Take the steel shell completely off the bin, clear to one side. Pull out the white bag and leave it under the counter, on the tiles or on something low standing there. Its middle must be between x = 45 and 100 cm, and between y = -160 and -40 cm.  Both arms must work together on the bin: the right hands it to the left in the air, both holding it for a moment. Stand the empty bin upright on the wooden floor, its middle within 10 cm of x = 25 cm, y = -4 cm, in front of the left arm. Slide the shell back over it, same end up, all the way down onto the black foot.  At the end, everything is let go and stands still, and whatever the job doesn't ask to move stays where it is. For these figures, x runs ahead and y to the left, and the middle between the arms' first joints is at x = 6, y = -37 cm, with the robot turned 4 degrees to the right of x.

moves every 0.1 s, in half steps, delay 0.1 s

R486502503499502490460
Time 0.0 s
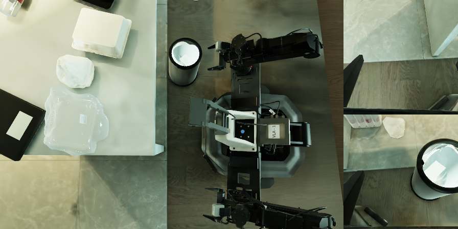C580 R542747363415552502505504600101 L534744197415552508508499600101

R472502506497506482460
R445520514493512466460
R423534522493516456469
R416572524492518448482
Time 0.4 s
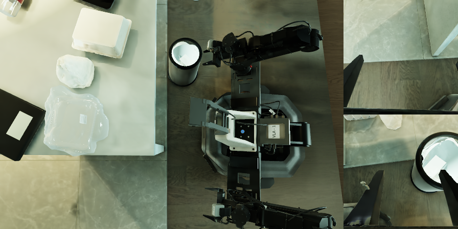C580 R535749364424565505511506599050 L534744197415552508508499600101

R414596528494520448494
R434618529494518450500
R450624528495516456500
R472610524497514464500
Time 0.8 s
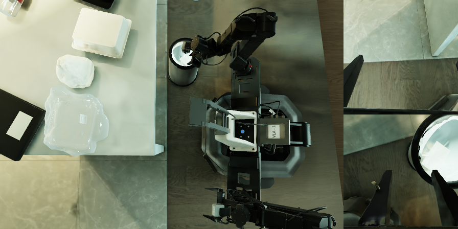C580 R520768370450586510526504597039 L534744197415552508508499600101

R483596519498512472500
R491566513499508482500
R495546510499506488500
R494522506
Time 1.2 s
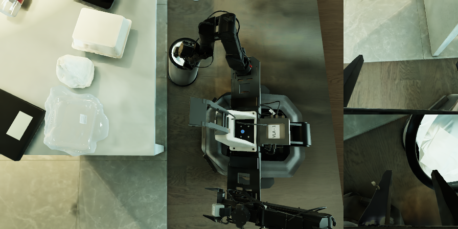C580 R518785373468594511533500595039 L534744197415552508508499600101

R492506505
R494498502
R494496502
R496498500
R496498500
R496498500
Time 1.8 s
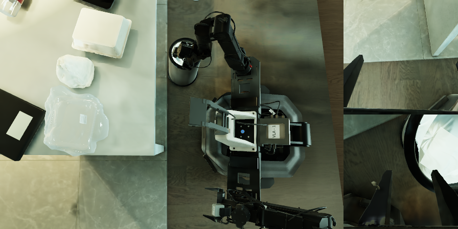C580 R517787373469594511534500594039 L534744197415552508508499600101

hold
hold
hold
hold
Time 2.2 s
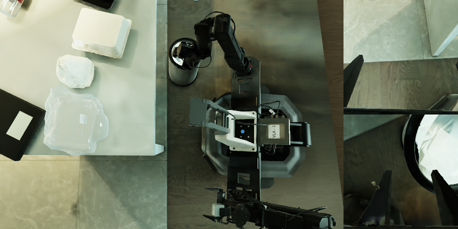C580 R517787373469594512534500594039 L534744197415552508508499600101

R490528505
R480556507
R492550505
R494546504
R484542507
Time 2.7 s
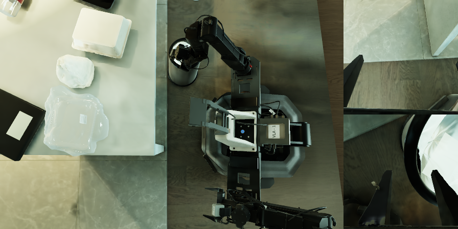C580 R514794374468594512534500594039 L534744197415552508508499600101

R488548507
R496530502
R494524502
R492524503
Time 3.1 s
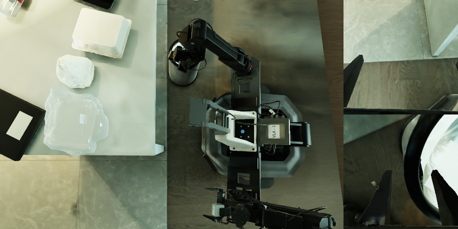C580 R512801375469594512535500594039 L534744197415552508508499600101

R492524503
R496520502
R494516502
R496516502
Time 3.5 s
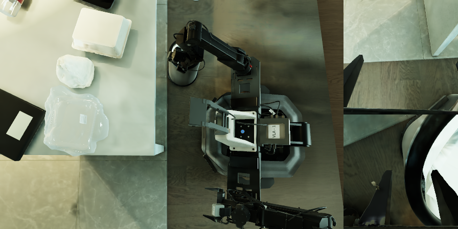C580 R511805376468594512535500594039 L534744197415552508508499600101

R494516502
R494516502
R496512500
R498506500
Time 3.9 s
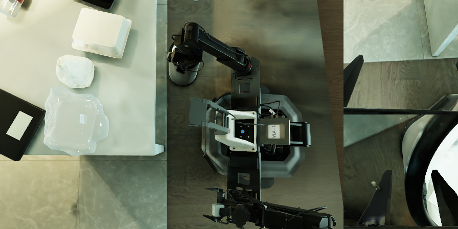C580 R510808376469594512535500594039 L534744197415552508508499600101

hold
hold
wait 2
R500500500500498500461
R500500500500498500461
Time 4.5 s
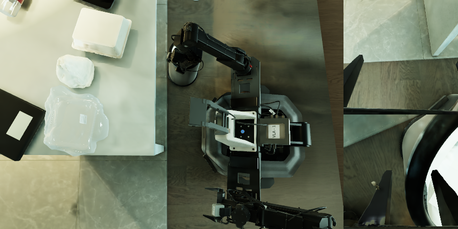C580 R510808376468594512534500594031 L534744197415552508508499600101

R500500500500500500476
R502500500500500500481
R502500500500500500481
R500500500500500500481
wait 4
R500480500
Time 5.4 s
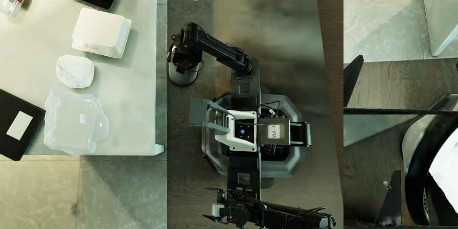C580 R510808376468594512534500594020 L534744197415552508508499600101

R500460500
R496426502
R492404507
R490378507504500506490
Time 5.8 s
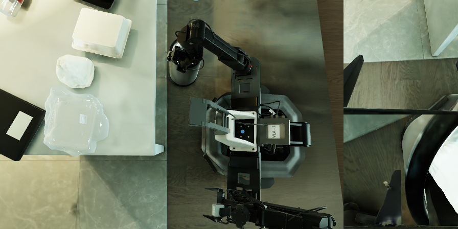C580 R511801375471595510534501594020 L534744197415552508508499600101

R488362507504500506490
R486350507504502506490
R486348507505500508490
R486348507505500508490
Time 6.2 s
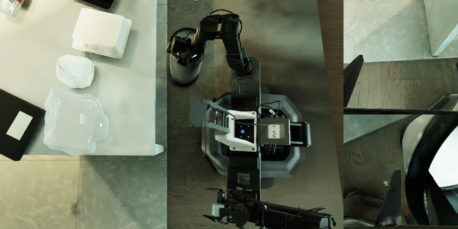C580 R511776375472595510534500594020 L534744197415552508508499600101

R486348507507500508490
R486348507507500508490
R488346507507500508490
R488354507507502508490
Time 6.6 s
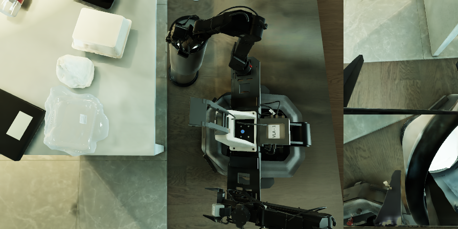C580 R511750375473596510533499594019 L534744197415552508508499600101

R488362507507502508490
R490388499505500508490
R489410491505500508490
R487448465504500506490
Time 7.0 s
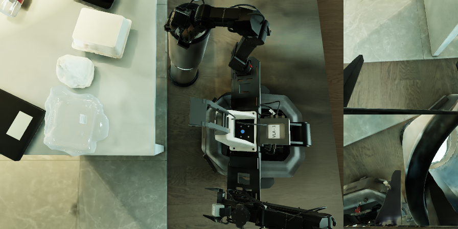C580 R510728375472595512534498594019 L534744197415552508508499600101

R485478439
R483496411496490504490
R484500399496490504490
R483500377496488502490
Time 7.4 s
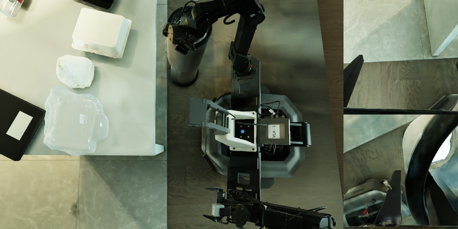C580 R508725365470594516538497592019 L534744197415552508508499600101

R481502357496488502490
R481506349498488500490
R483508355500488500490
R482518367500492500490
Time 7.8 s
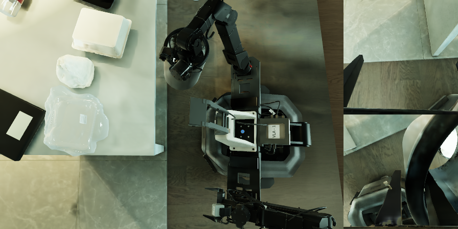C580 R504726338469594513536499593019 L534744197415552508508499600101

R483524373
R486558393
R487586411
R494612452
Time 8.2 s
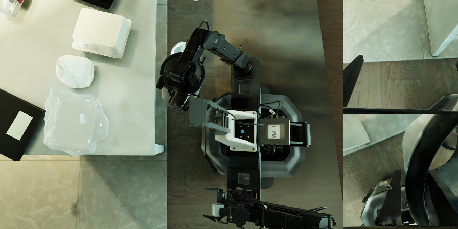C580 R501735313468594510534501594019 L534744197415552508508499600101

R499628484
R503632508
R503632514
R503632514
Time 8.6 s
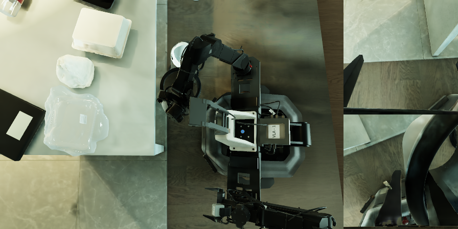C580 R500760308468594510533501594019 L534744197415552508508499600101

R505634512
R505634512
R503632510
R503618510
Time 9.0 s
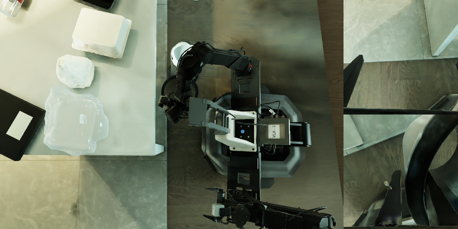C580 R501788308469594510533501594019 L534744197415552508508499600101

R501606510
R501578508
R498558506
R496534504
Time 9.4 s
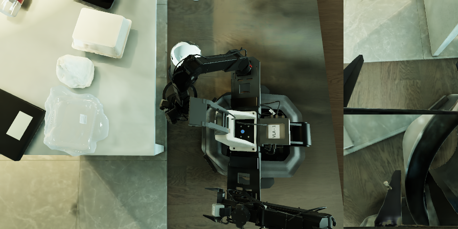C580 R502808309469595511534500594019 L534744197415552508508499600101

R496522504
R496506502
hold
hold
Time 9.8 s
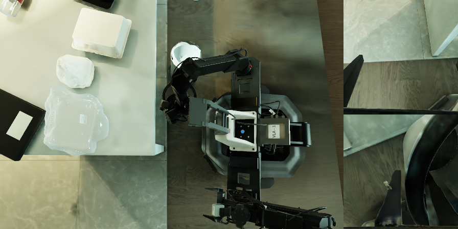C580 R501811309469594511533500594019 L534744197415552508508499600101

hold
R500500502500500502521
R500498502500500502521
R502480500500500500517
R500462500
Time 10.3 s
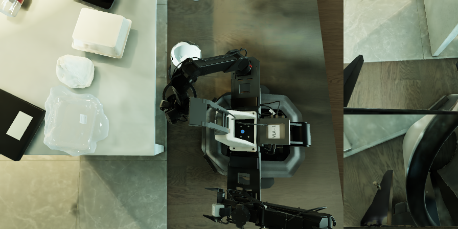C580 R501811310468594512533499594038 L534744197415552508508499600101

R498428498
R496404496
R499406512
R504420532496498500500
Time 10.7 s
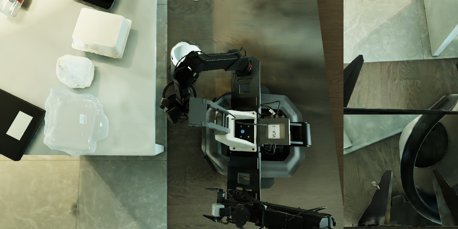C580 R502799311469594513533498594039 L534744197415552508508499600101

R523456572498494496500
R533484600498490494500
R539500623499492492500
R542502627500494494500
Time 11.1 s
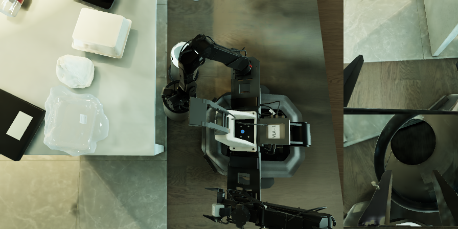C580 R505791325470595509527499596039 L534744197415552508508499600101

R540500629500494494500
R542500627500494494500
R540500627500496494500
R542502627500496494500
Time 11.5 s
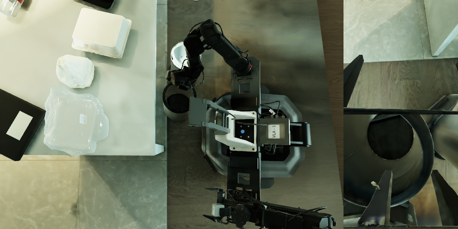C580 R513792349475597505518499598039 L534744197415552508508499600101

R539502623500496496500
R537500618502498496500
R531500596502500496500
R524500578502502498500
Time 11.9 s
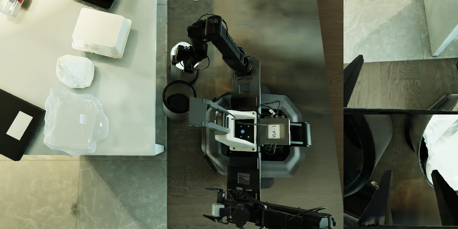C580 R520793371478598502512500599039 L534744197415552508508499600101

R516500553500500498500
R513500535
R507500516
R500498506
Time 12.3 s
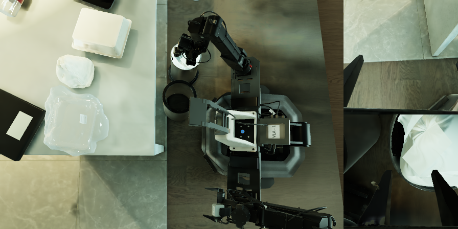C580 R523793380480598503512500599039 L534744197415552508508499600101

hold
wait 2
R498528498500500500492
R498558498500500500492
R506550496498500496495
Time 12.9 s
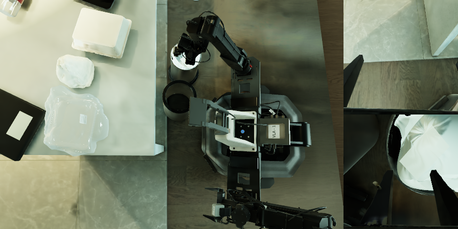C580 R522796381478597503511499599034 L534744197415552508508499600101

R506544494
R492546499
R498538496
R498534498
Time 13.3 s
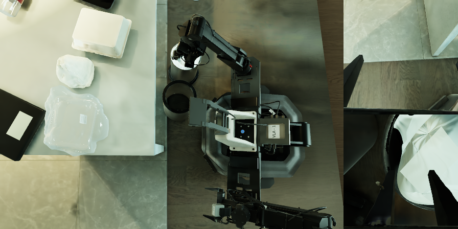C580 R522805381480598502511500599032 L534744197415552508508499600101

R490532499
R492536499
R498522498
R496516498
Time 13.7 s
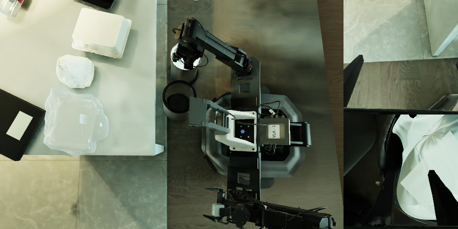C580 R521812381481598502511500599032 L534744197415552508508499600101

R494516498
R494518498
R496516498
R494516498
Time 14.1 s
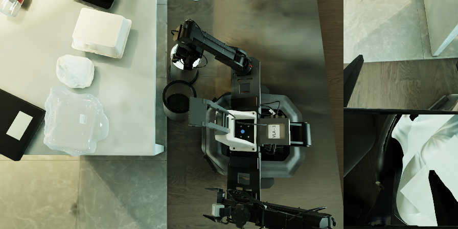C580 R521814381480598502511500599032 L534744197415552508508499600101

R494516498
R494514498
R496508498
R496502500
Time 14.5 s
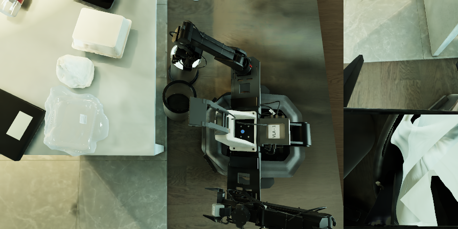C580 R520817381481598502511500599032 L534744197415552508508499600101

hold
hold
R498500498500500502468
R498500498500500502468
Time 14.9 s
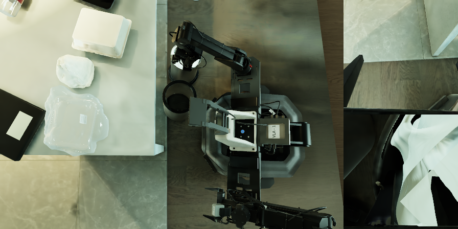C580 R520817381480598502511500599025 L534744197415552508508499600101

R502500498500500500482
hold
hold
hold
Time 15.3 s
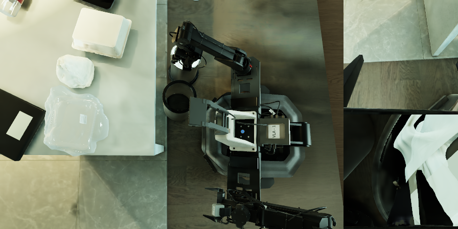C580 R520817381480598503511499599005 L534744197415552508508499600101

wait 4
R498482500
R498464500
R496438502
R496424504
R496402504
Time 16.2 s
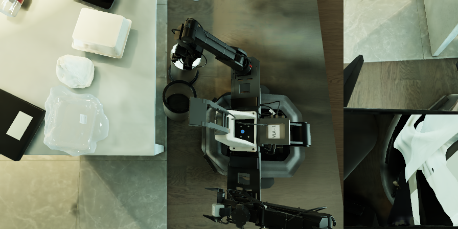C580 R520810380481598502512500599005 L534744197415552508508499600101

R494384504
R490372507
R490368507
R490368507
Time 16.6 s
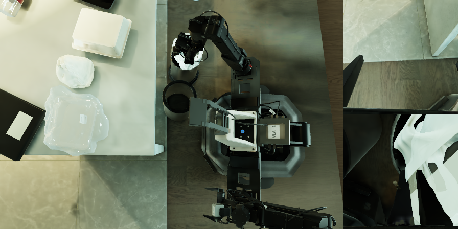C580 R521788380482598501512501599005 L534744197415552508508499600101

R488366507
R490366507
R488366507502500506496
R491372509504500506496
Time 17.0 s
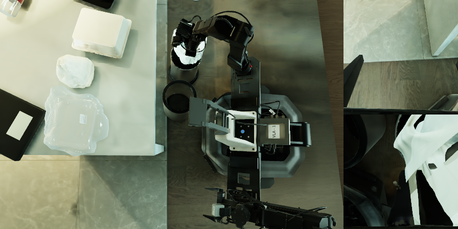C580 R521764380482598500512502599005 L534744197415552508508499600101

R491378509504502504496
R492396507
R493414509
R496438506
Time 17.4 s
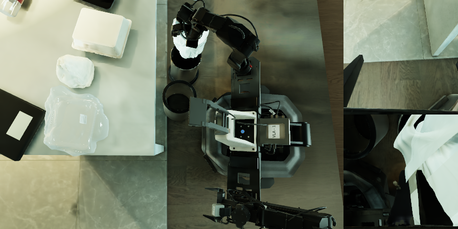C580 R520743380481598500512502599005 L534744197415552508508499600101

R496456506
R498478504
R498490504
hold
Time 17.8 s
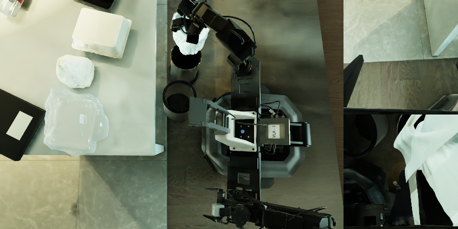C580 R520735381480598502513501599005 L534744197415552508508499600101

hold
hold
hold
hold
hold
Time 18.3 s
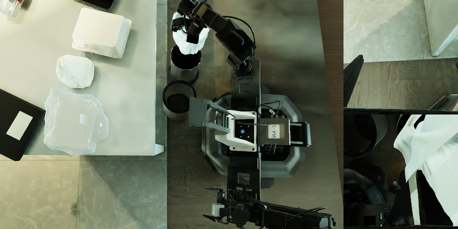C580 R519735381480598502512501599005 L534744197415552508508499600101

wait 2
R490486501501500508496
R482474501501500518496
R458476503502500528496
R438486503504500532496
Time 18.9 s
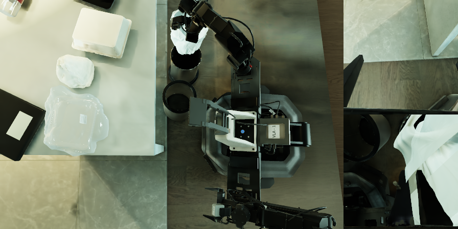C580 R516732381472596501512502599005 L534744197415552508508499600101

R406510499503498540496
R383530497501496544496
R383556491498494528496
R391576490497496508496
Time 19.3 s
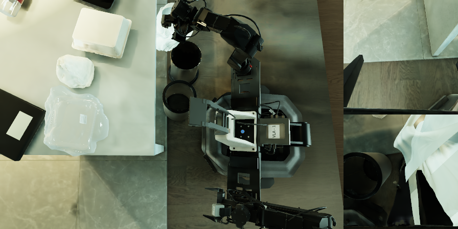C580 R497734383447585505513502599005 L534744197415552508508499600101

R397596492496496494496
R397600494495496490496
R401602495497498488496
R408606497499500488496
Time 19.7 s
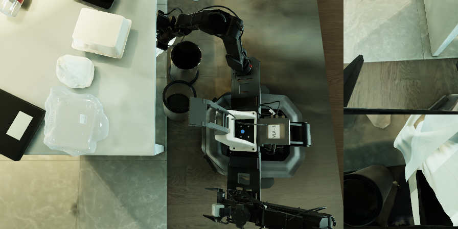C580 R477752382449586503511503599005 L534744197415552508508499600101

R423616496499500486496
R436624497499500482496
R452632498499500480496
R464636497499500480496
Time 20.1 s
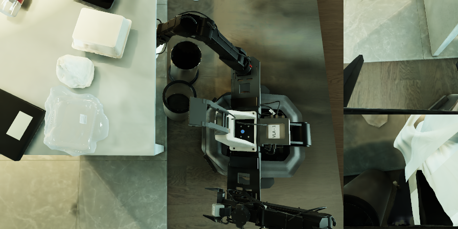C580 R463775382459591503511502599005 L534744197415552508508499600101

R474640496498500478496
R476640496498500478496
R476630498499500480496
R478622498499500480496
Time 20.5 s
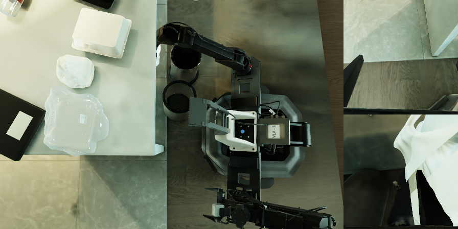C580 R458802382473596502511501599005 L534744197415552508508499600101

R484598497499502490496
R488576497
R494548496
R494532496
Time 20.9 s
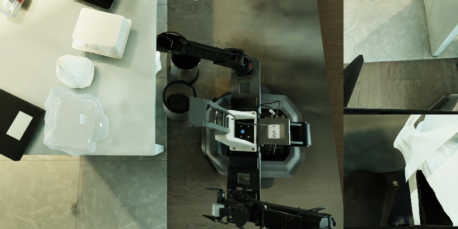C580 R456820382481598502511501599005 L534744197415552508508499600101

R496516496
R500510496
R500510496
R502510496
R502510496
R500510496
R500508498
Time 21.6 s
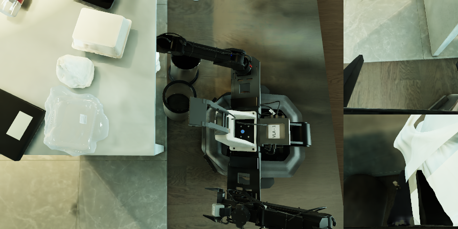C580 R455821382479598502512500599005 L534744197415552508508499600101

R502508498
R502506498
R500504498
hold
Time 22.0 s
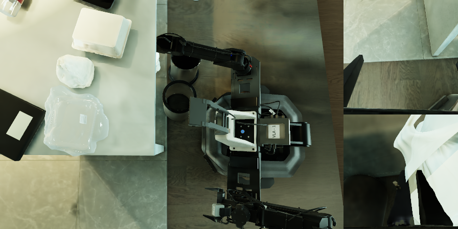C580 R455822382479598502512500599005 L534744197415552508508499600101

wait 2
R502502500500500498532
R502500500500500498532
R506478500500500498523
R502448502500500500505
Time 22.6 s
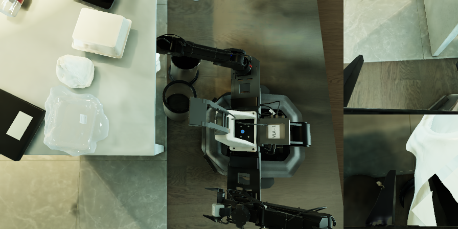C580 R456824382480598502512500599033 L534744197415552508508499600101

R500406502
R504380504
R521382512502498504500
R534396524502496506500
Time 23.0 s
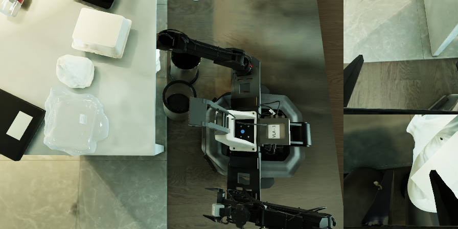C580 R457809381480598502512500599035 L534744197415552508508499600101

R573438543501492508500
R601470559499490512500
R630492571501492510500
R632496572501490512500
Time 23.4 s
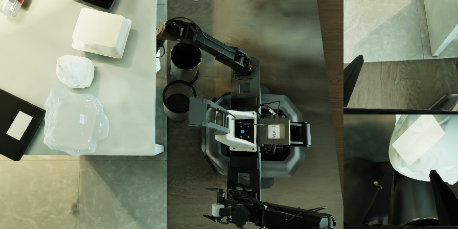C580 R470798389471596499504502600035 L534744197415552508508499600101

R632494570501490514500
R628490573501490514500
R628494571501490514500
R626494573501492514500
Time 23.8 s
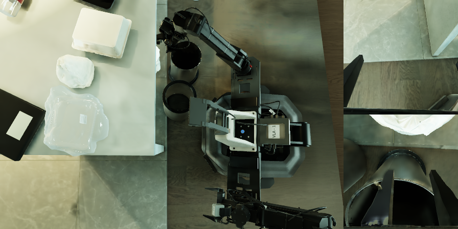C580 R494798402460592495493503600035 L534744197415552508508499600101

R621496569501494512500
R619500567501494512500
R598500557501496510500
R582498548500498506500
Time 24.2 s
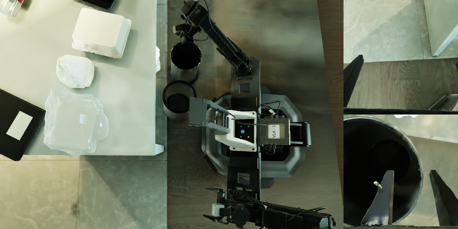C580 R515798415451587491484501599035 L534744197415552508508499600101

R553496532500498504500
R536496523500502504500
R515496513
R507496508
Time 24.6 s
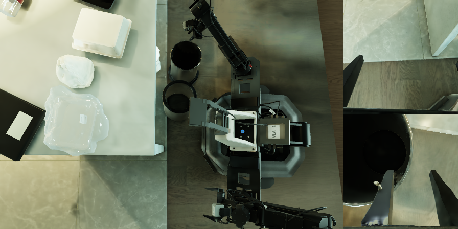C580 R525798420448585490483501598035 L534744197415552508508499600101

R498494502
R498494502
R498494502
R498494502
R500496502
hold
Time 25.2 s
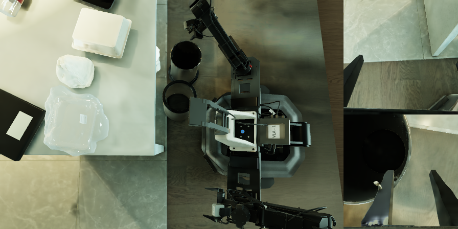C580 R526798420448585490483501599035 L534744197415552508508499600101

hold
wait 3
R484526497
R467550494
R475544490
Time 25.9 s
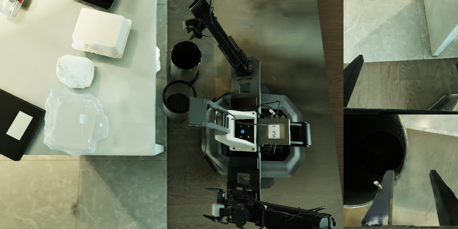C580 R524800421447585491483500599035 L534744197415552508508499600101

R479542490
R476540496
R473542492
R487528493
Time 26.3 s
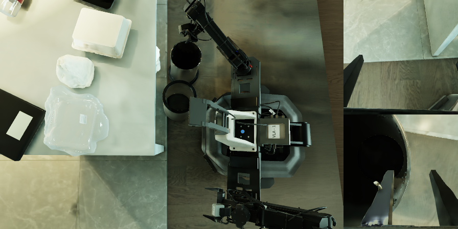C580 R519807420447585491483500598035 L534744197415552508508499600101

R490522497
R488524497
R488524495
R490522495
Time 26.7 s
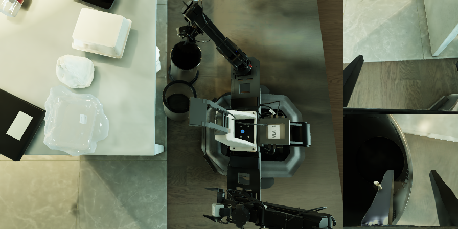C580 R516812419448585490482500598035 L534744197415552508508499600101

R490518499
R492516497
R492516497
R492516497
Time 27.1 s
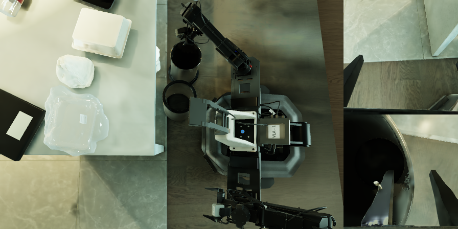C580 R514815419448585490482500598035 L534744197415552508508499600101

R496512496
R498508498
R500504498
R500504498
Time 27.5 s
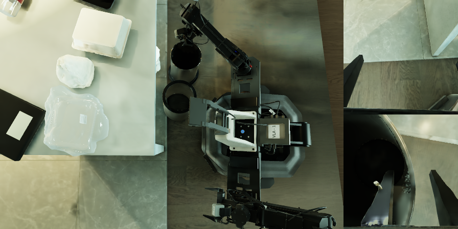C580 R513816419448585490482500598035 L534744197415552508508499600101

R500504498
R500504498
hold
hold
hold
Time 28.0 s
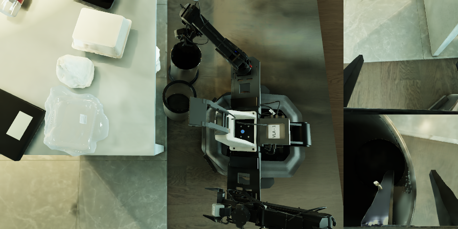C580 R513816419448585490482501598035 L534744197415552508508499600101

hold
R500500500500500500465
R500500500500500500465
R500500500500500500479
R500500502502500500494
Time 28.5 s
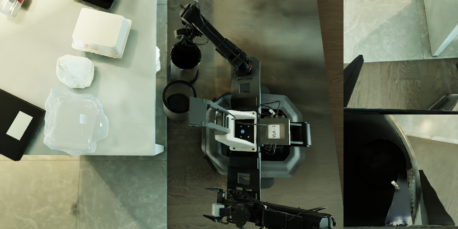C580 R513816418448585489482501598007 L534744197415552508508499600101

R500500502502500500494
R500500502502500500494
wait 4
R500478502 L500500500500500500460
R500458502 L500500500500500500460
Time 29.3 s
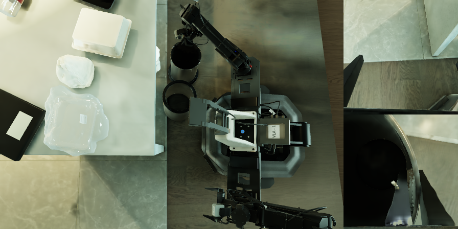C580 R514816418448585490482501598007 L534744197415552508508499600094

R500426500500502500494 L500500500500500500460
R496398496496504504494 L500500500500500500473
R493370488492508507494 L500500500500500500486
R495354484490510507493
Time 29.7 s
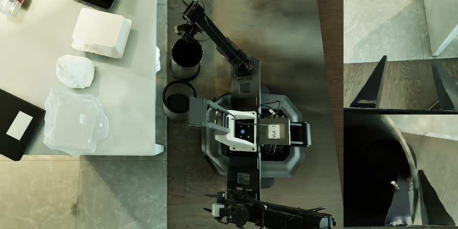C580 R515804419450586493485499599008 L534744197415552508508499600044

R497346482490510505493
R497346484492510505493
R493344490496512506493 L500504500503498492500
R491342491497512508493 L500508500507496485500
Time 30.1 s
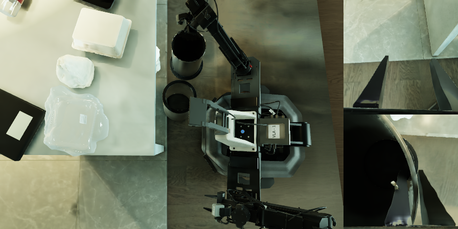C580 R517778417450587493494505600008 L534744197415552508508498600042

R491344489495510508493 L500514502510494471500
R493346488494512506493 L502518502513492463500
R493348480494514506493 L500516502513490463500
R488348471494516506493 L500514504511492465500
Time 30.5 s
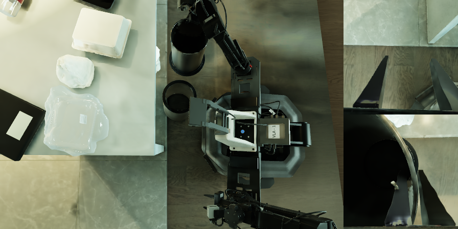C580 R517751416450586494501507600008 L534747198426567508502489599042

R477370436492500507493 L500510502508494471500
R467388402492486507493 L498506502506496475500
R458428371492474507493 L500504504506496477500
R451458355493468509493 L500504502506494477500
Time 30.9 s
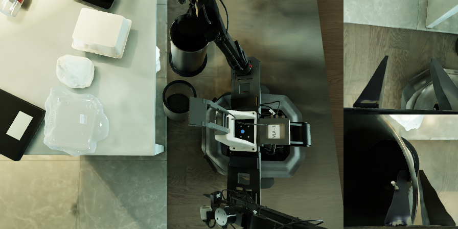C580 R515731404451586490496509599008 L534749198439579510494484599042

R453478347492462507493 L498504502504494478500
R457488349492464505493 L498502506504498478500
R461490348492462507493 L498502504502496478500
R463488346493458509493 L498502506502498478500
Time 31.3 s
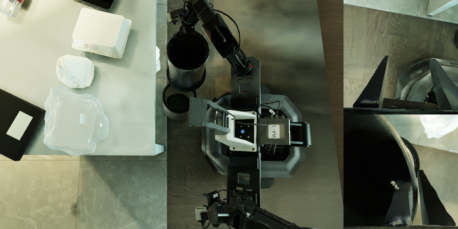C580 R506728379455587479475511596008 L534749198451587510488482598042

R475488353488462507493 L496502504500496478500
R485488359486466505493 L494500506500498478500
R496486360484476505493 L494498504499498480500
R502486361482486505493 L494498504497498482500
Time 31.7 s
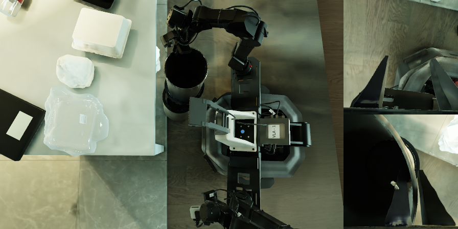C580 R501729357459587473460510591008 L534749199464593510484484597042

R511484351482490507493 L489496511492502479500
R516484340480492505493 L483492519488506475500
R521484324480492505493 L466478555483528481500
R526486308478492504493 L449466576475542488500
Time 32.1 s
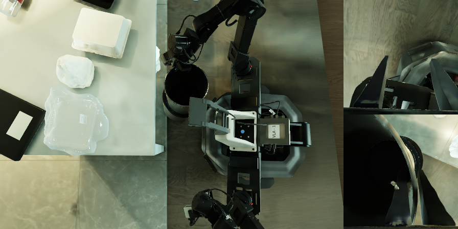C580 R501730338458586472459510591008 L531748200477597502479493597042

R527486299478492502493 L443450602480552507500
R530486305478492500493 L449444618490552523500
R526502336486494499493 L472438610500548530500
R518516364492498501493 L484434607508542531500
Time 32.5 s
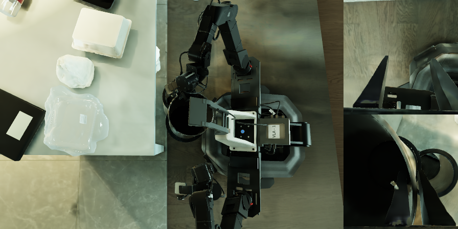C580 R506732305457584467458514590008 L521738217468595497506505600042

R512530393498498500493 L499442592512536527500
R511534411498498498493 L504450576514528523500
R507520435494500498493 L504464554509520515500
R506508449492500499493 L505474538507512510500
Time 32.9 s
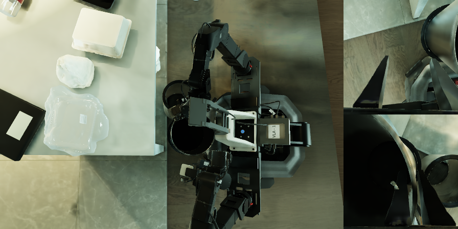C580 R508741288456585471456508590008 L519728233452587512527501596042

R502492470490502497493 L503486518502506506500
R497480482488502499493 L501496508
R495476488488502499493 L500500502
R497476490488502499493
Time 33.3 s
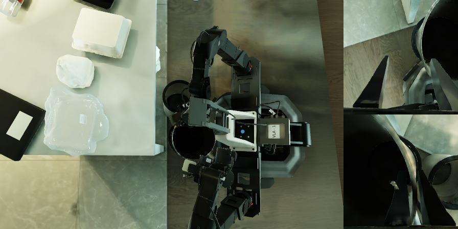C580 R509744284457586472456507590008 L520725236450585516531500595042

R497476490488502499493
R497478490488502499493
R497480492490502499493
R498486494494502500493
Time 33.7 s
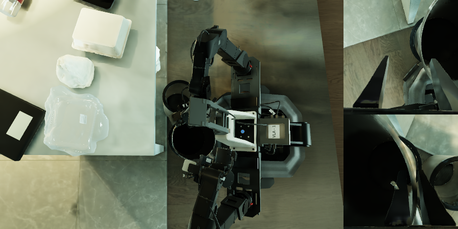C580 R509742283457585470457510590008 L520725236450585516531500595042

R500492496
hold
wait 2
L493524515504500502500
L486548527508500503500
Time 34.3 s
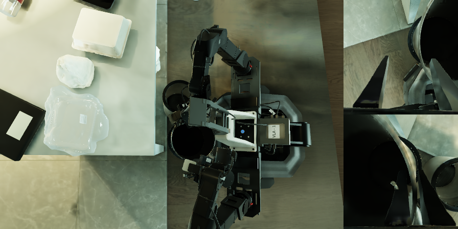C580 R508741283456584469457511590008 L520726238450585517532500595042

L485538511508494501500
L482532499504492500500
L480534503
L480536503
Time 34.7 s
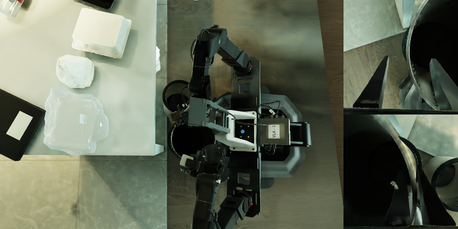C580 R508741283456584469458511590008 L517733242448583519532498595042

L488520497
L490516497
L490516501
L490516499
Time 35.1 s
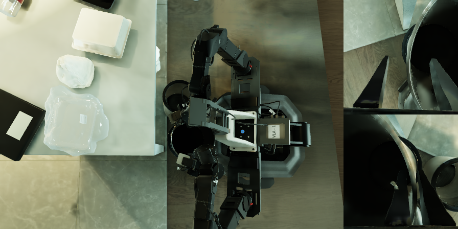C580 R508741283456584469458511590008 L514738243448583519531498595042

L492514499
L492512499
L492512501
L492512499
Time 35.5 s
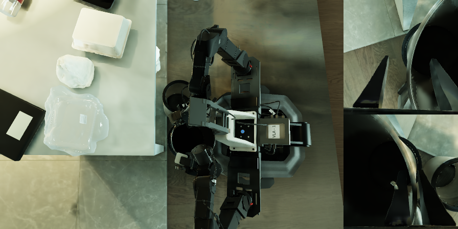C580 R508741283456584469458511590008 L512741243448583519531498595042

L494510498
L498506498
hold
hold
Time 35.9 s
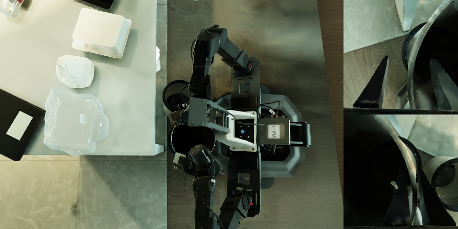C580 R508741283456584469458511590008 L511742243448583519530498595042

hold
L500500498502502498460
L500500498502500498460
L498498498500498500472
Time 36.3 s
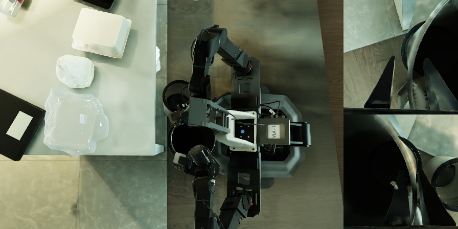C580 R508741283456584469458511590008 L512742243449584520531497595018

L498498498500500502492
L500500496498500502493
L498500498498500500493
L498500498500500500493
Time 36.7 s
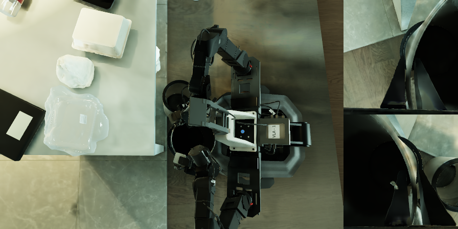C580 R508740282456584469458512590008 L512742244449584520532496595007

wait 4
R502502502500498500535
R502502502500498500535
R497508508506502502525
R495522512512502501506 L499490516508498499493
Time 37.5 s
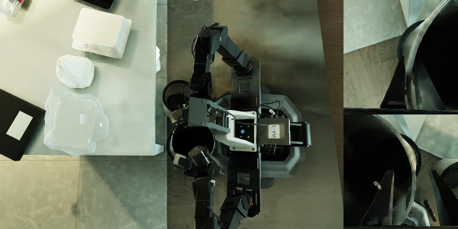C580 R509737281457582463457517589038 L512744241449584516532502595008

R499522508508500499500 L499490514508498499492
R498512506 L497490514508498501492
R498506504 L498496504
R507486508498500506500 L502498500
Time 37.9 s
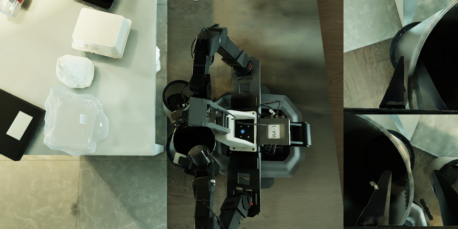C580 R508739282457584466458514589041 L512743243449584519531498595008

R515468513495502514500 L506500498
R520462529495502514500 L506500498
R517466541499502512500 L506500500
R509480574509506511500 L501492482504502498492
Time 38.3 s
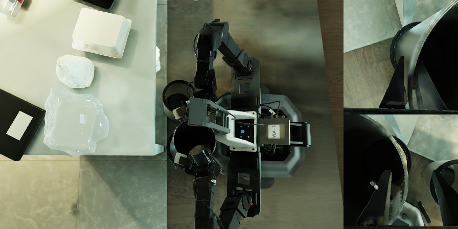C580 R511735286449580467458511590041 L512743243449584519531498595008

R503490600517508511500 L495484466506504494492
R503502622514512505500 L485472435507506491492
R502510630508516499500 L480466419509508491492
R500518636504518498500 L478472415510514493492
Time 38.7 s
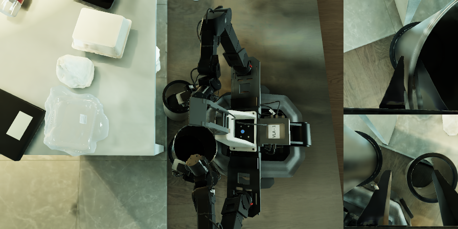C580 R511733305443579477463501593041 L511740235455586524537494593008

R502520634502520496500 L474482420508520499492
R502520634500522496500 L472494424502514502492
R500520636500522498500 L474502426500510502492
R500520630500522498500 L479508427498512500492
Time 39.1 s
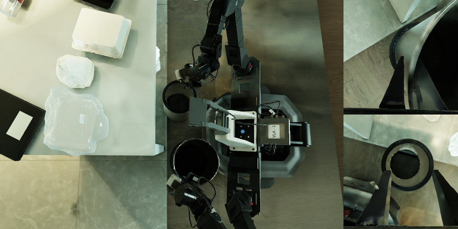C580 R511737331443581485475500597041 L508737222462585536553488584008

R501518622502522498500 L483512427498514498492
R500514606504520500500 L484518419498518498492
R499512594504520502500 L485526411498520494492
R499508568504518502500 L489540405499522492492
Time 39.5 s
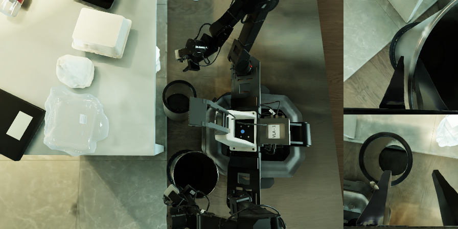C580 R511741352444582489484502599041 L505738212466584543569491572008

R500506552504514500500 L491550404501522490492
R502504522 L496584420503512486492
R501502514504506500500 L506610441505508486492
L514626469509504489492
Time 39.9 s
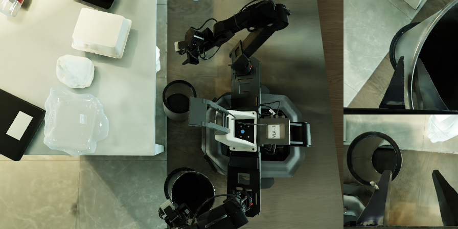C580 R511742360444583494490500600041 L501749195474586544582495558008

L519634483509496489492
L524636500507496489492
L527636508507496489492
L529638510507496487492
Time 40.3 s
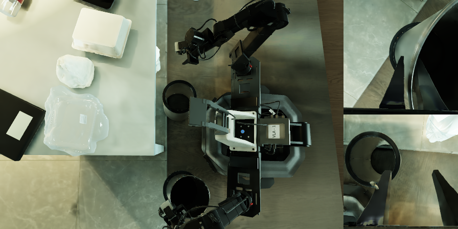C580 R511742360444583495490499600041 L499774189474586545583496556008

L531638510509496487492
L533628510507496487492
L533618510507496489492
L533594510505498490492
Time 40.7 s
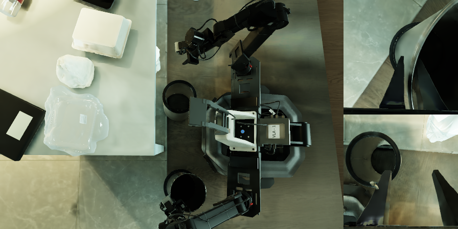C580 R511742360444582495490500600041 L499799189474585545582495556008

L531576508505498490492
L529550506505496488492
L527536508505496490492
L523526506505496490492
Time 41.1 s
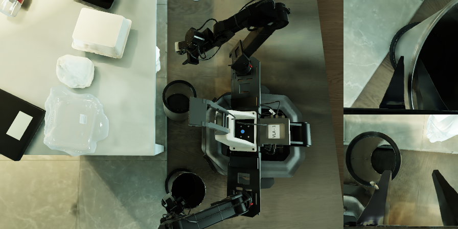C580 R511742360444582495490500600041 L501812190474585546583495556008

L523526506505498492492
L525518506505498492493
L527514506503498490493
L524508504503498490493
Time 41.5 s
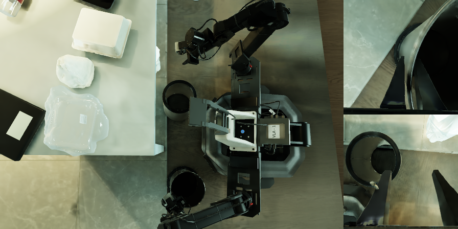C580 R511742360444582495490500600041 L500814190474585547582494556007

L524506504503496490493
L524506504503496490493
L524506502503498490493
L520506503501498492493
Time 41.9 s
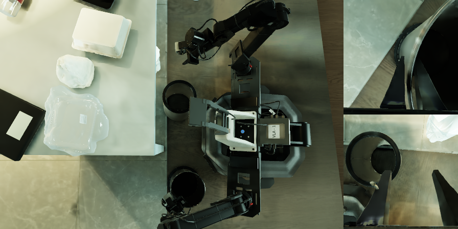C580 R511742360444582495490500600041 L501815190475585547582493556007

L516504503502498494493
L508500501
L504500500
hold
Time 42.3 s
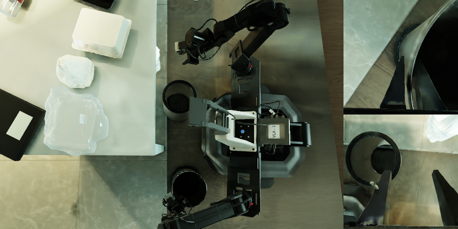C580 R511742360444582495490500600041 L503815190477585547582491557008

hold
L502498502500500500533
L502498502500500500533
L498480498500500500524
L492462497498500502506
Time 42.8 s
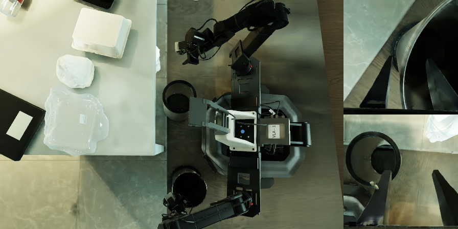C580 R511742360444582495490500600041 L505815191479585548581488557036

L490428497
L492404497496502504500
L495408520496496506500
L497424542494492506500
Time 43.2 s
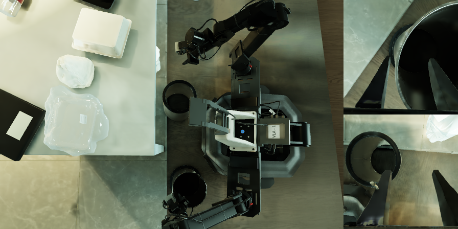C580 R511742360444582495490500600041 L504801192478585548580488559039

L512456585492486505500
L516478613490482507500
L524486633495484508500
L528486638496484506500
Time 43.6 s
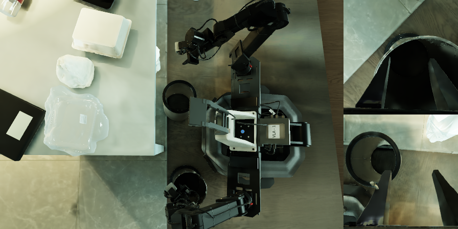C580 R511742360444582495490500600041 L506793208470588538570493571039

L524486641496484506500
L523488643496486506500
L519494645496486504500
L511494648498486504500
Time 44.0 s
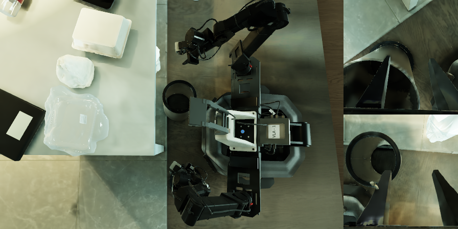C580 R511742360444582495490500600041 L511792232463589527556499583039

L505496650500488504500
L501498648502492502500
L495502647502492502500
L489504645502488502500
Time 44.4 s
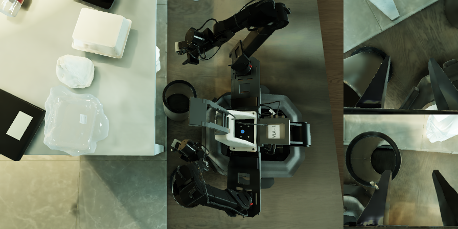C580 R511742360444582495490500600041 L512792258460589521547500588039

L487506643502488502500
L485506644502488502500
L486506637502488502500
L486506631502488502500
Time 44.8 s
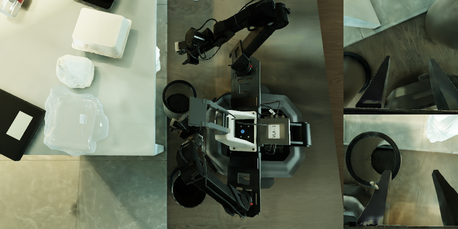C580 R511742360444582495490500600041 L510793284459590517538500592039

L488504609502490502500
L491504591502492502500
L491502565502494502500
L493502547
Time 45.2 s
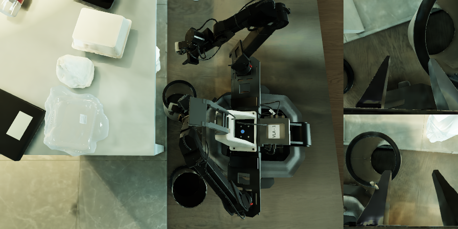C580 R511742360444582495490500600041 L509794303458590515532500595039

L496500522
L497500510
L496500504
L496500504
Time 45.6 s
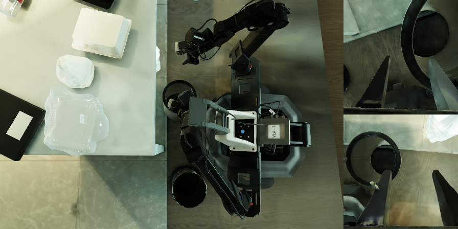C580 R511742360444582495490500600041 L508794307458590515532499595039

L498500504
hold
hold
hold
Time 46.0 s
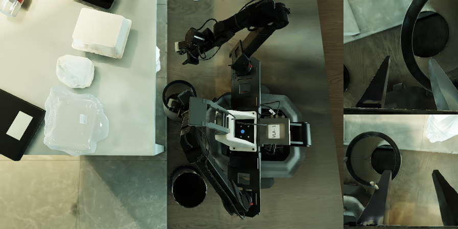C580 R511742360444582495490500600041 L508794307458590514532500595039

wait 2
L488526499
L478550498
L481548493
L484544495
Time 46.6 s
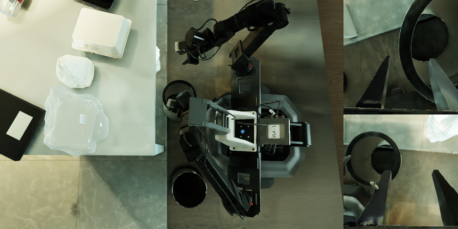C580 R511742360444582495490500600041 L506799308457589515531499595039

L482534505
L480532505
L486524499
L490522499
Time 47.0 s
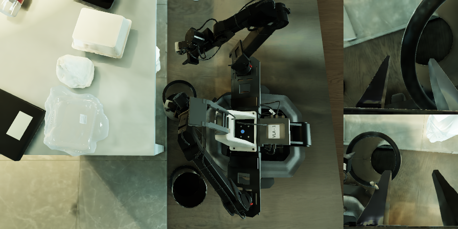C580 R511742360444582495490500600041 L503805308457589514531500595039

L490518503
L490518503
L490518499
L490516499
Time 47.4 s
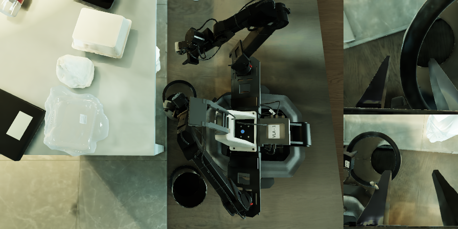C580 R511742360444582495490500600041 L502808309457589515531499595039

L490516501
L492516501
L494512500
L496508500
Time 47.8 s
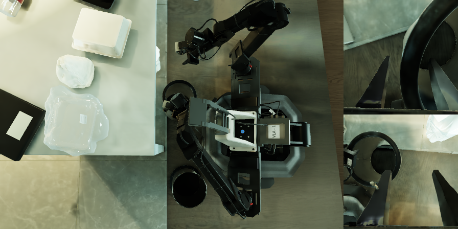C580 R511742360444582495490500600041 L500811309457589514531499595039

L498502498
L498502498
hold
L498502498498500500460
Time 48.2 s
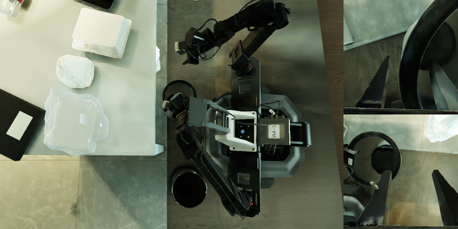C580 R511742360444582495490500600041 L500812309457589515531499595039

L498500498498500500460
L500502498500500500475
L502502498500500500481
L500500500500500500481
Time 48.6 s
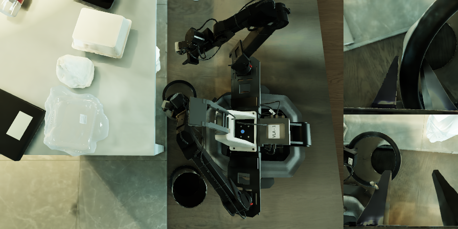C580 R511742360444582495490500600041 L500812309457589514531500595020

L500500500500498500481
hold
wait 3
L502480500
L502460500
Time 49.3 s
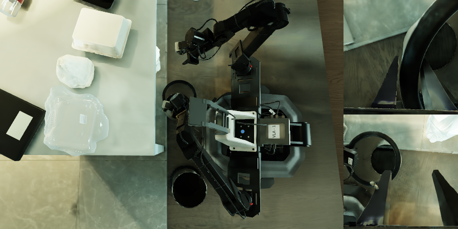C580 R511742360444582495490500600041 L500812309457589514530500595020

L505426492
L503388492
L503356492508500503490
L498336496517496507490
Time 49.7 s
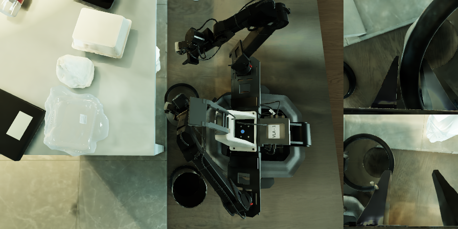C580 R511742360444582495490500600041 L504804303460591508532506594019

L498350494515498507490
L501374492510498503490
L504412496508498501490
L500434500508500503490
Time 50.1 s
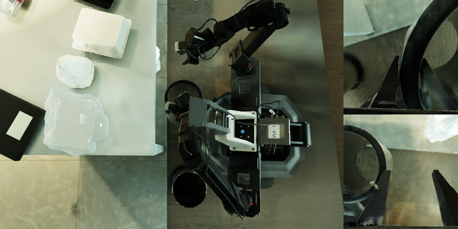C580 R511742360444582495490500600041 L505782299458590510532504595019

L495452508510498503490
L491462509510496503490
L491468511510496503490
L491470513510496503490
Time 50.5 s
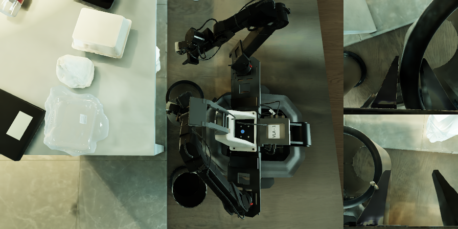C580 R511742360444582495490500600041 L506779298458590510533505594019

L489468513510496503490
L489468513510496503490
L491474511510496503490
L493484509506498502490
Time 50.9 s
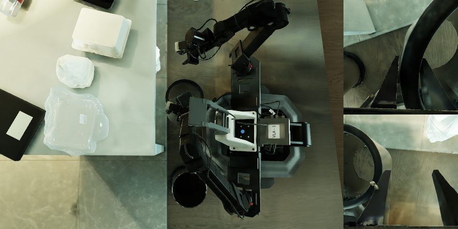C580 R511742360444582495490500600041 L505777299458590512532503595019

L498494504
hold
hold
hold
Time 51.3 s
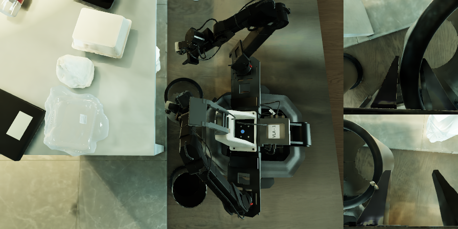C580 R511742360444582495490500600041 L505775300457589513531501595019

hold
L503486488500498500490
L504468478
L506432451498494500490
L505404435500488500490
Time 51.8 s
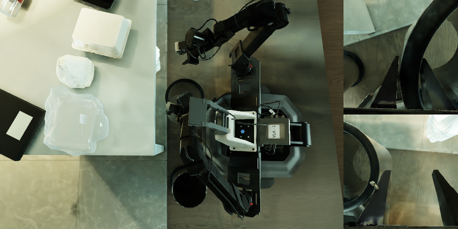C580 R511742360444582495490500600041 L506772297458590512530501595019

L506388421500488502490
L508386413502488502490
L513400399
L514412389
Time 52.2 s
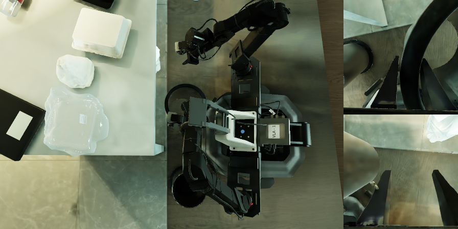C580 R511742360444582495490500600041 L508752282457590509521500598019

L513426377
L513436373
L508446369498508500490
L504452367498518500490
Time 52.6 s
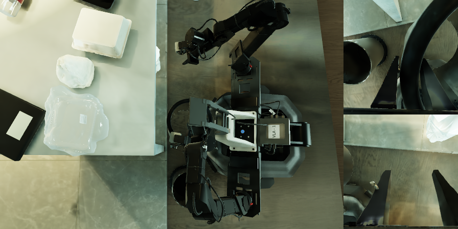C580 R511742360444582495490500600041 L511738259457590509522500598019

L494462368498522502490
L488474371500522500490
L485490385502528498490
L480496397504530498490
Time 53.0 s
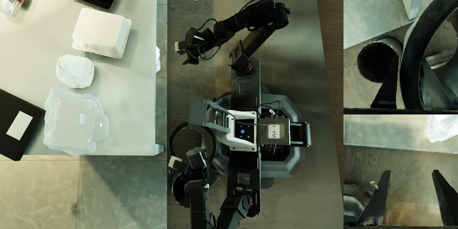C580 R511742360444582495490500600041 L510731235460590517541501591020

L473498412506520500490
L470500420504512500490
L473504428500508500490
L477508432500510498490
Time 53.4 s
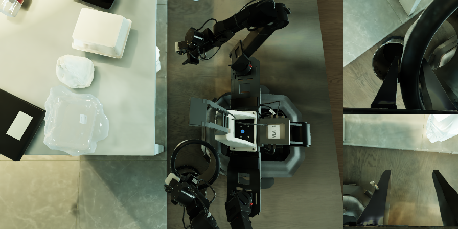C580 R511742360444582495490500600041 L507730221467589530560495580019

L478508425498512498490
L478506419500512498490
L479512403500506496490
L478516389501502492490
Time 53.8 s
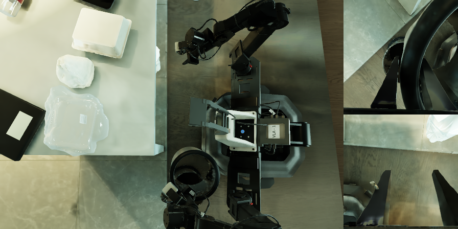C580 R511742360444582495490500600041 L504729212470589535570495572019

L481516379503496492490
L485516377505492492490
L490514392505488490490
L498514416505484488490
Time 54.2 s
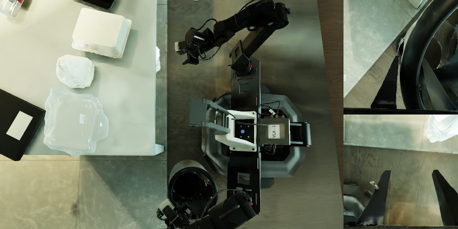C580 R511742360444582495490500600041 L501731195473589537575496566019

L504508446507488489490
L507506455507490491490
L507506457507490491490
L507506461508490493490
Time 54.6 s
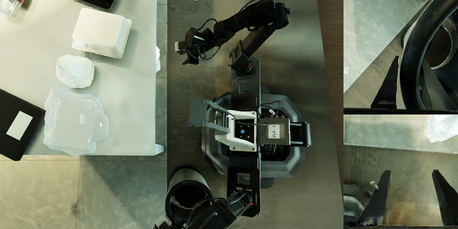C580 R511742360444582495490500600041 L499732183474589536574494567019

L509506481508490493490
L510504495508492493490
L510502503506492494490
L510502503506492494490
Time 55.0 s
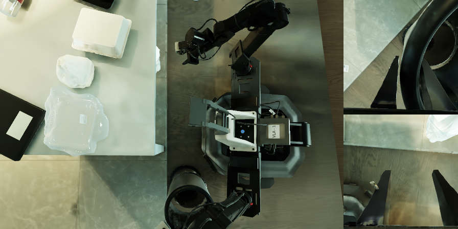C580 R511742360444582495490500600041 L499733180474589537573494568019

L510502501506492494490
L510502501506494494490
L508502501506496494490
L506504502
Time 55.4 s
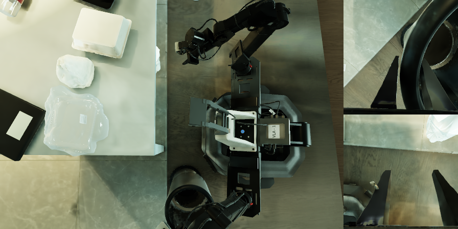C580 R511742360444582495490500600041 L500732180474589537571491570019

L502502500
hold
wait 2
L496510496
L491520493
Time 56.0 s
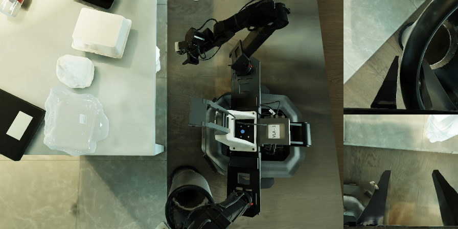C580 R511742360444582495490500600041 L500733180475589538570490570019

L489526489
L489526491
L500520502
L509514511
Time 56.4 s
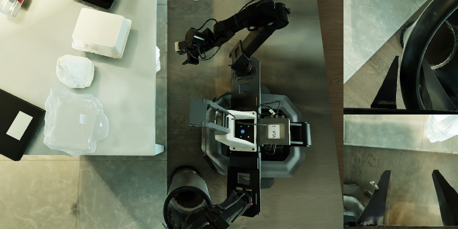C580 R511742360444582495490500600041 L499737178476589538570489570019

L515508519
L516504521
L511512517496500504490
L509524513494500506490
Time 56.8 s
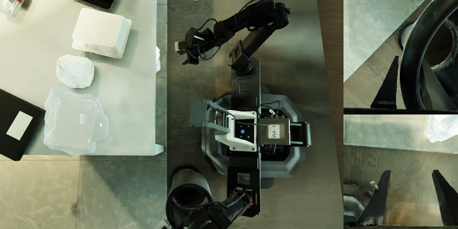C580 R511742360444582495490500600041 L501740180475589538570490571019

L509534513494504506490
L509538513494504506490
L511550513496504506490
L511560515495506508490
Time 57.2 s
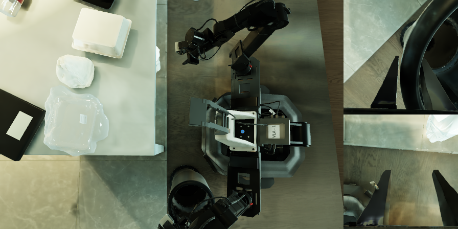C580 R511742360444582495490500600041 L503747182472590535570494571019

L509568515495508508490
L507570516495510508490
L503582514496512506490
L499596512498514504490
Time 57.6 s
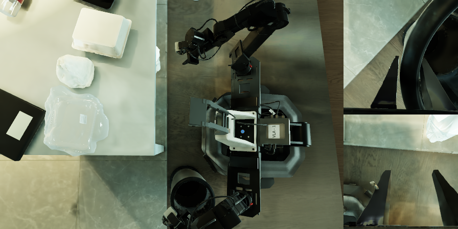C580 R511742360444582495490500600041 L505761184470590533573499569019

L495606512500516502490
L495606512500516500490
L495606512500514502490
L493604511500514502490
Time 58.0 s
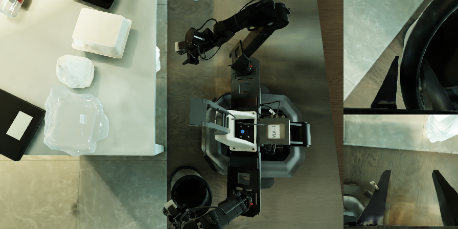C580 R511742360444582495490500600041 L504781186473590534579500562019

L497600508500510502490
L498596506
L500576506
L500558504
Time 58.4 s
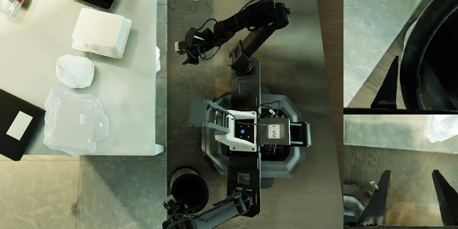C580 R511742360444582495490500600041 L503800186474590535582501558019

L498534504
L496522504
L496518504
L494516504
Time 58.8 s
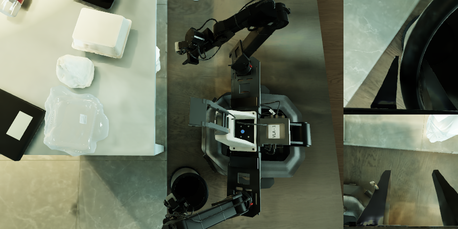C580 R511742360444582495490500600041 L504808186474590535582501558019

L496510504
L496506504
L498506504
L498506504
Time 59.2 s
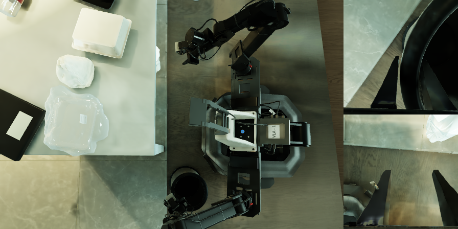C580 R511742360444582495490500600041 L503808186474590535581501558019

L498506504
L498506504
L498506504
L500506504
L500506504
L500506504
L500504504
L500506504
L500506504
L500506504500502500531
L500504504500502500531
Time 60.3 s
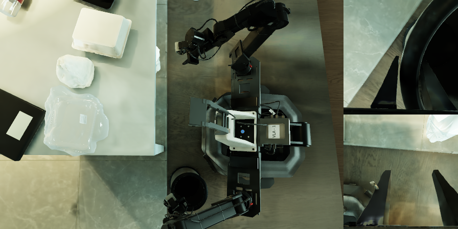C580 R511742360444582495490500600041 L503808187473589536582501558022

L500504502500502500524
L494498496498500502506
L496498496
L496498498
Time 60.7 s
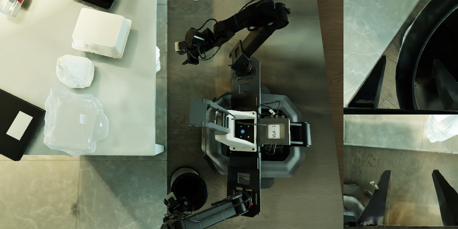C580 R511742360444582495490500600041 L504809187474589537582500557049

hold
L502478494
L505458492
L507422483
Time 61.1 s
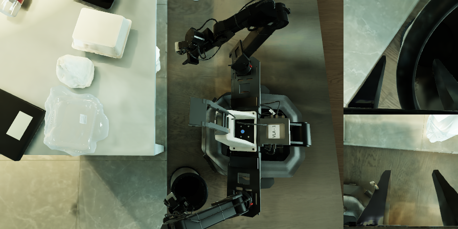C580 R511742360444582495490500600041 L504807187474590536582500558049

L511398481
L506396479
L503404480
L503432486
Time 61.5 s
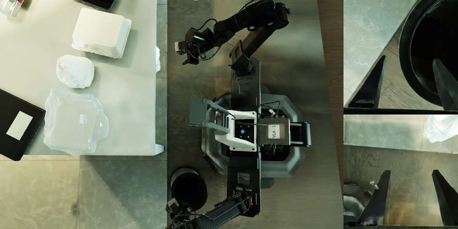C580 R511742360444582495490500600041 L507790184475590537582499557049

L501452488
L500476494
L500492498
hold
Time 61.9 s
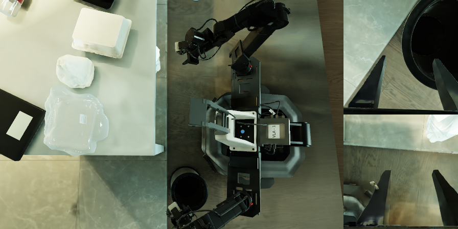C580 R511742360444582495490500600041 L507782182474590536581500558049

hold
hold
hold
hold
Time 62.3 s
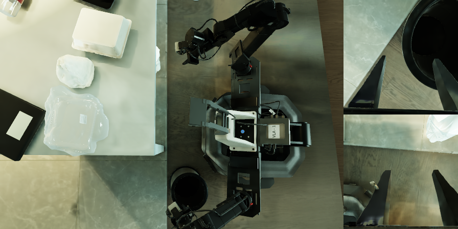C580 R511742360444582495490500600041 L507782182474590536582500558049

hold
hold
hold
hold
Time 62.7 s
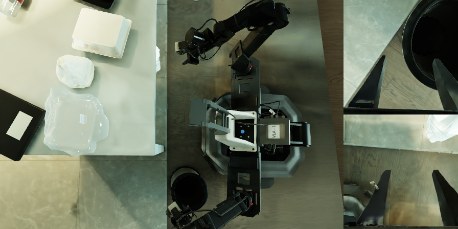C580 R511742360444582495490500600041 L507782182474590536582501558049

hold
hold
hold
hold
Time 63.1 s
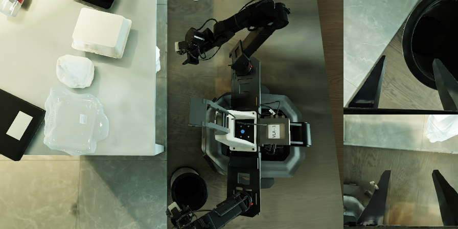C580 R511742360444582495490500600041 L507782182474590536582501558049

done
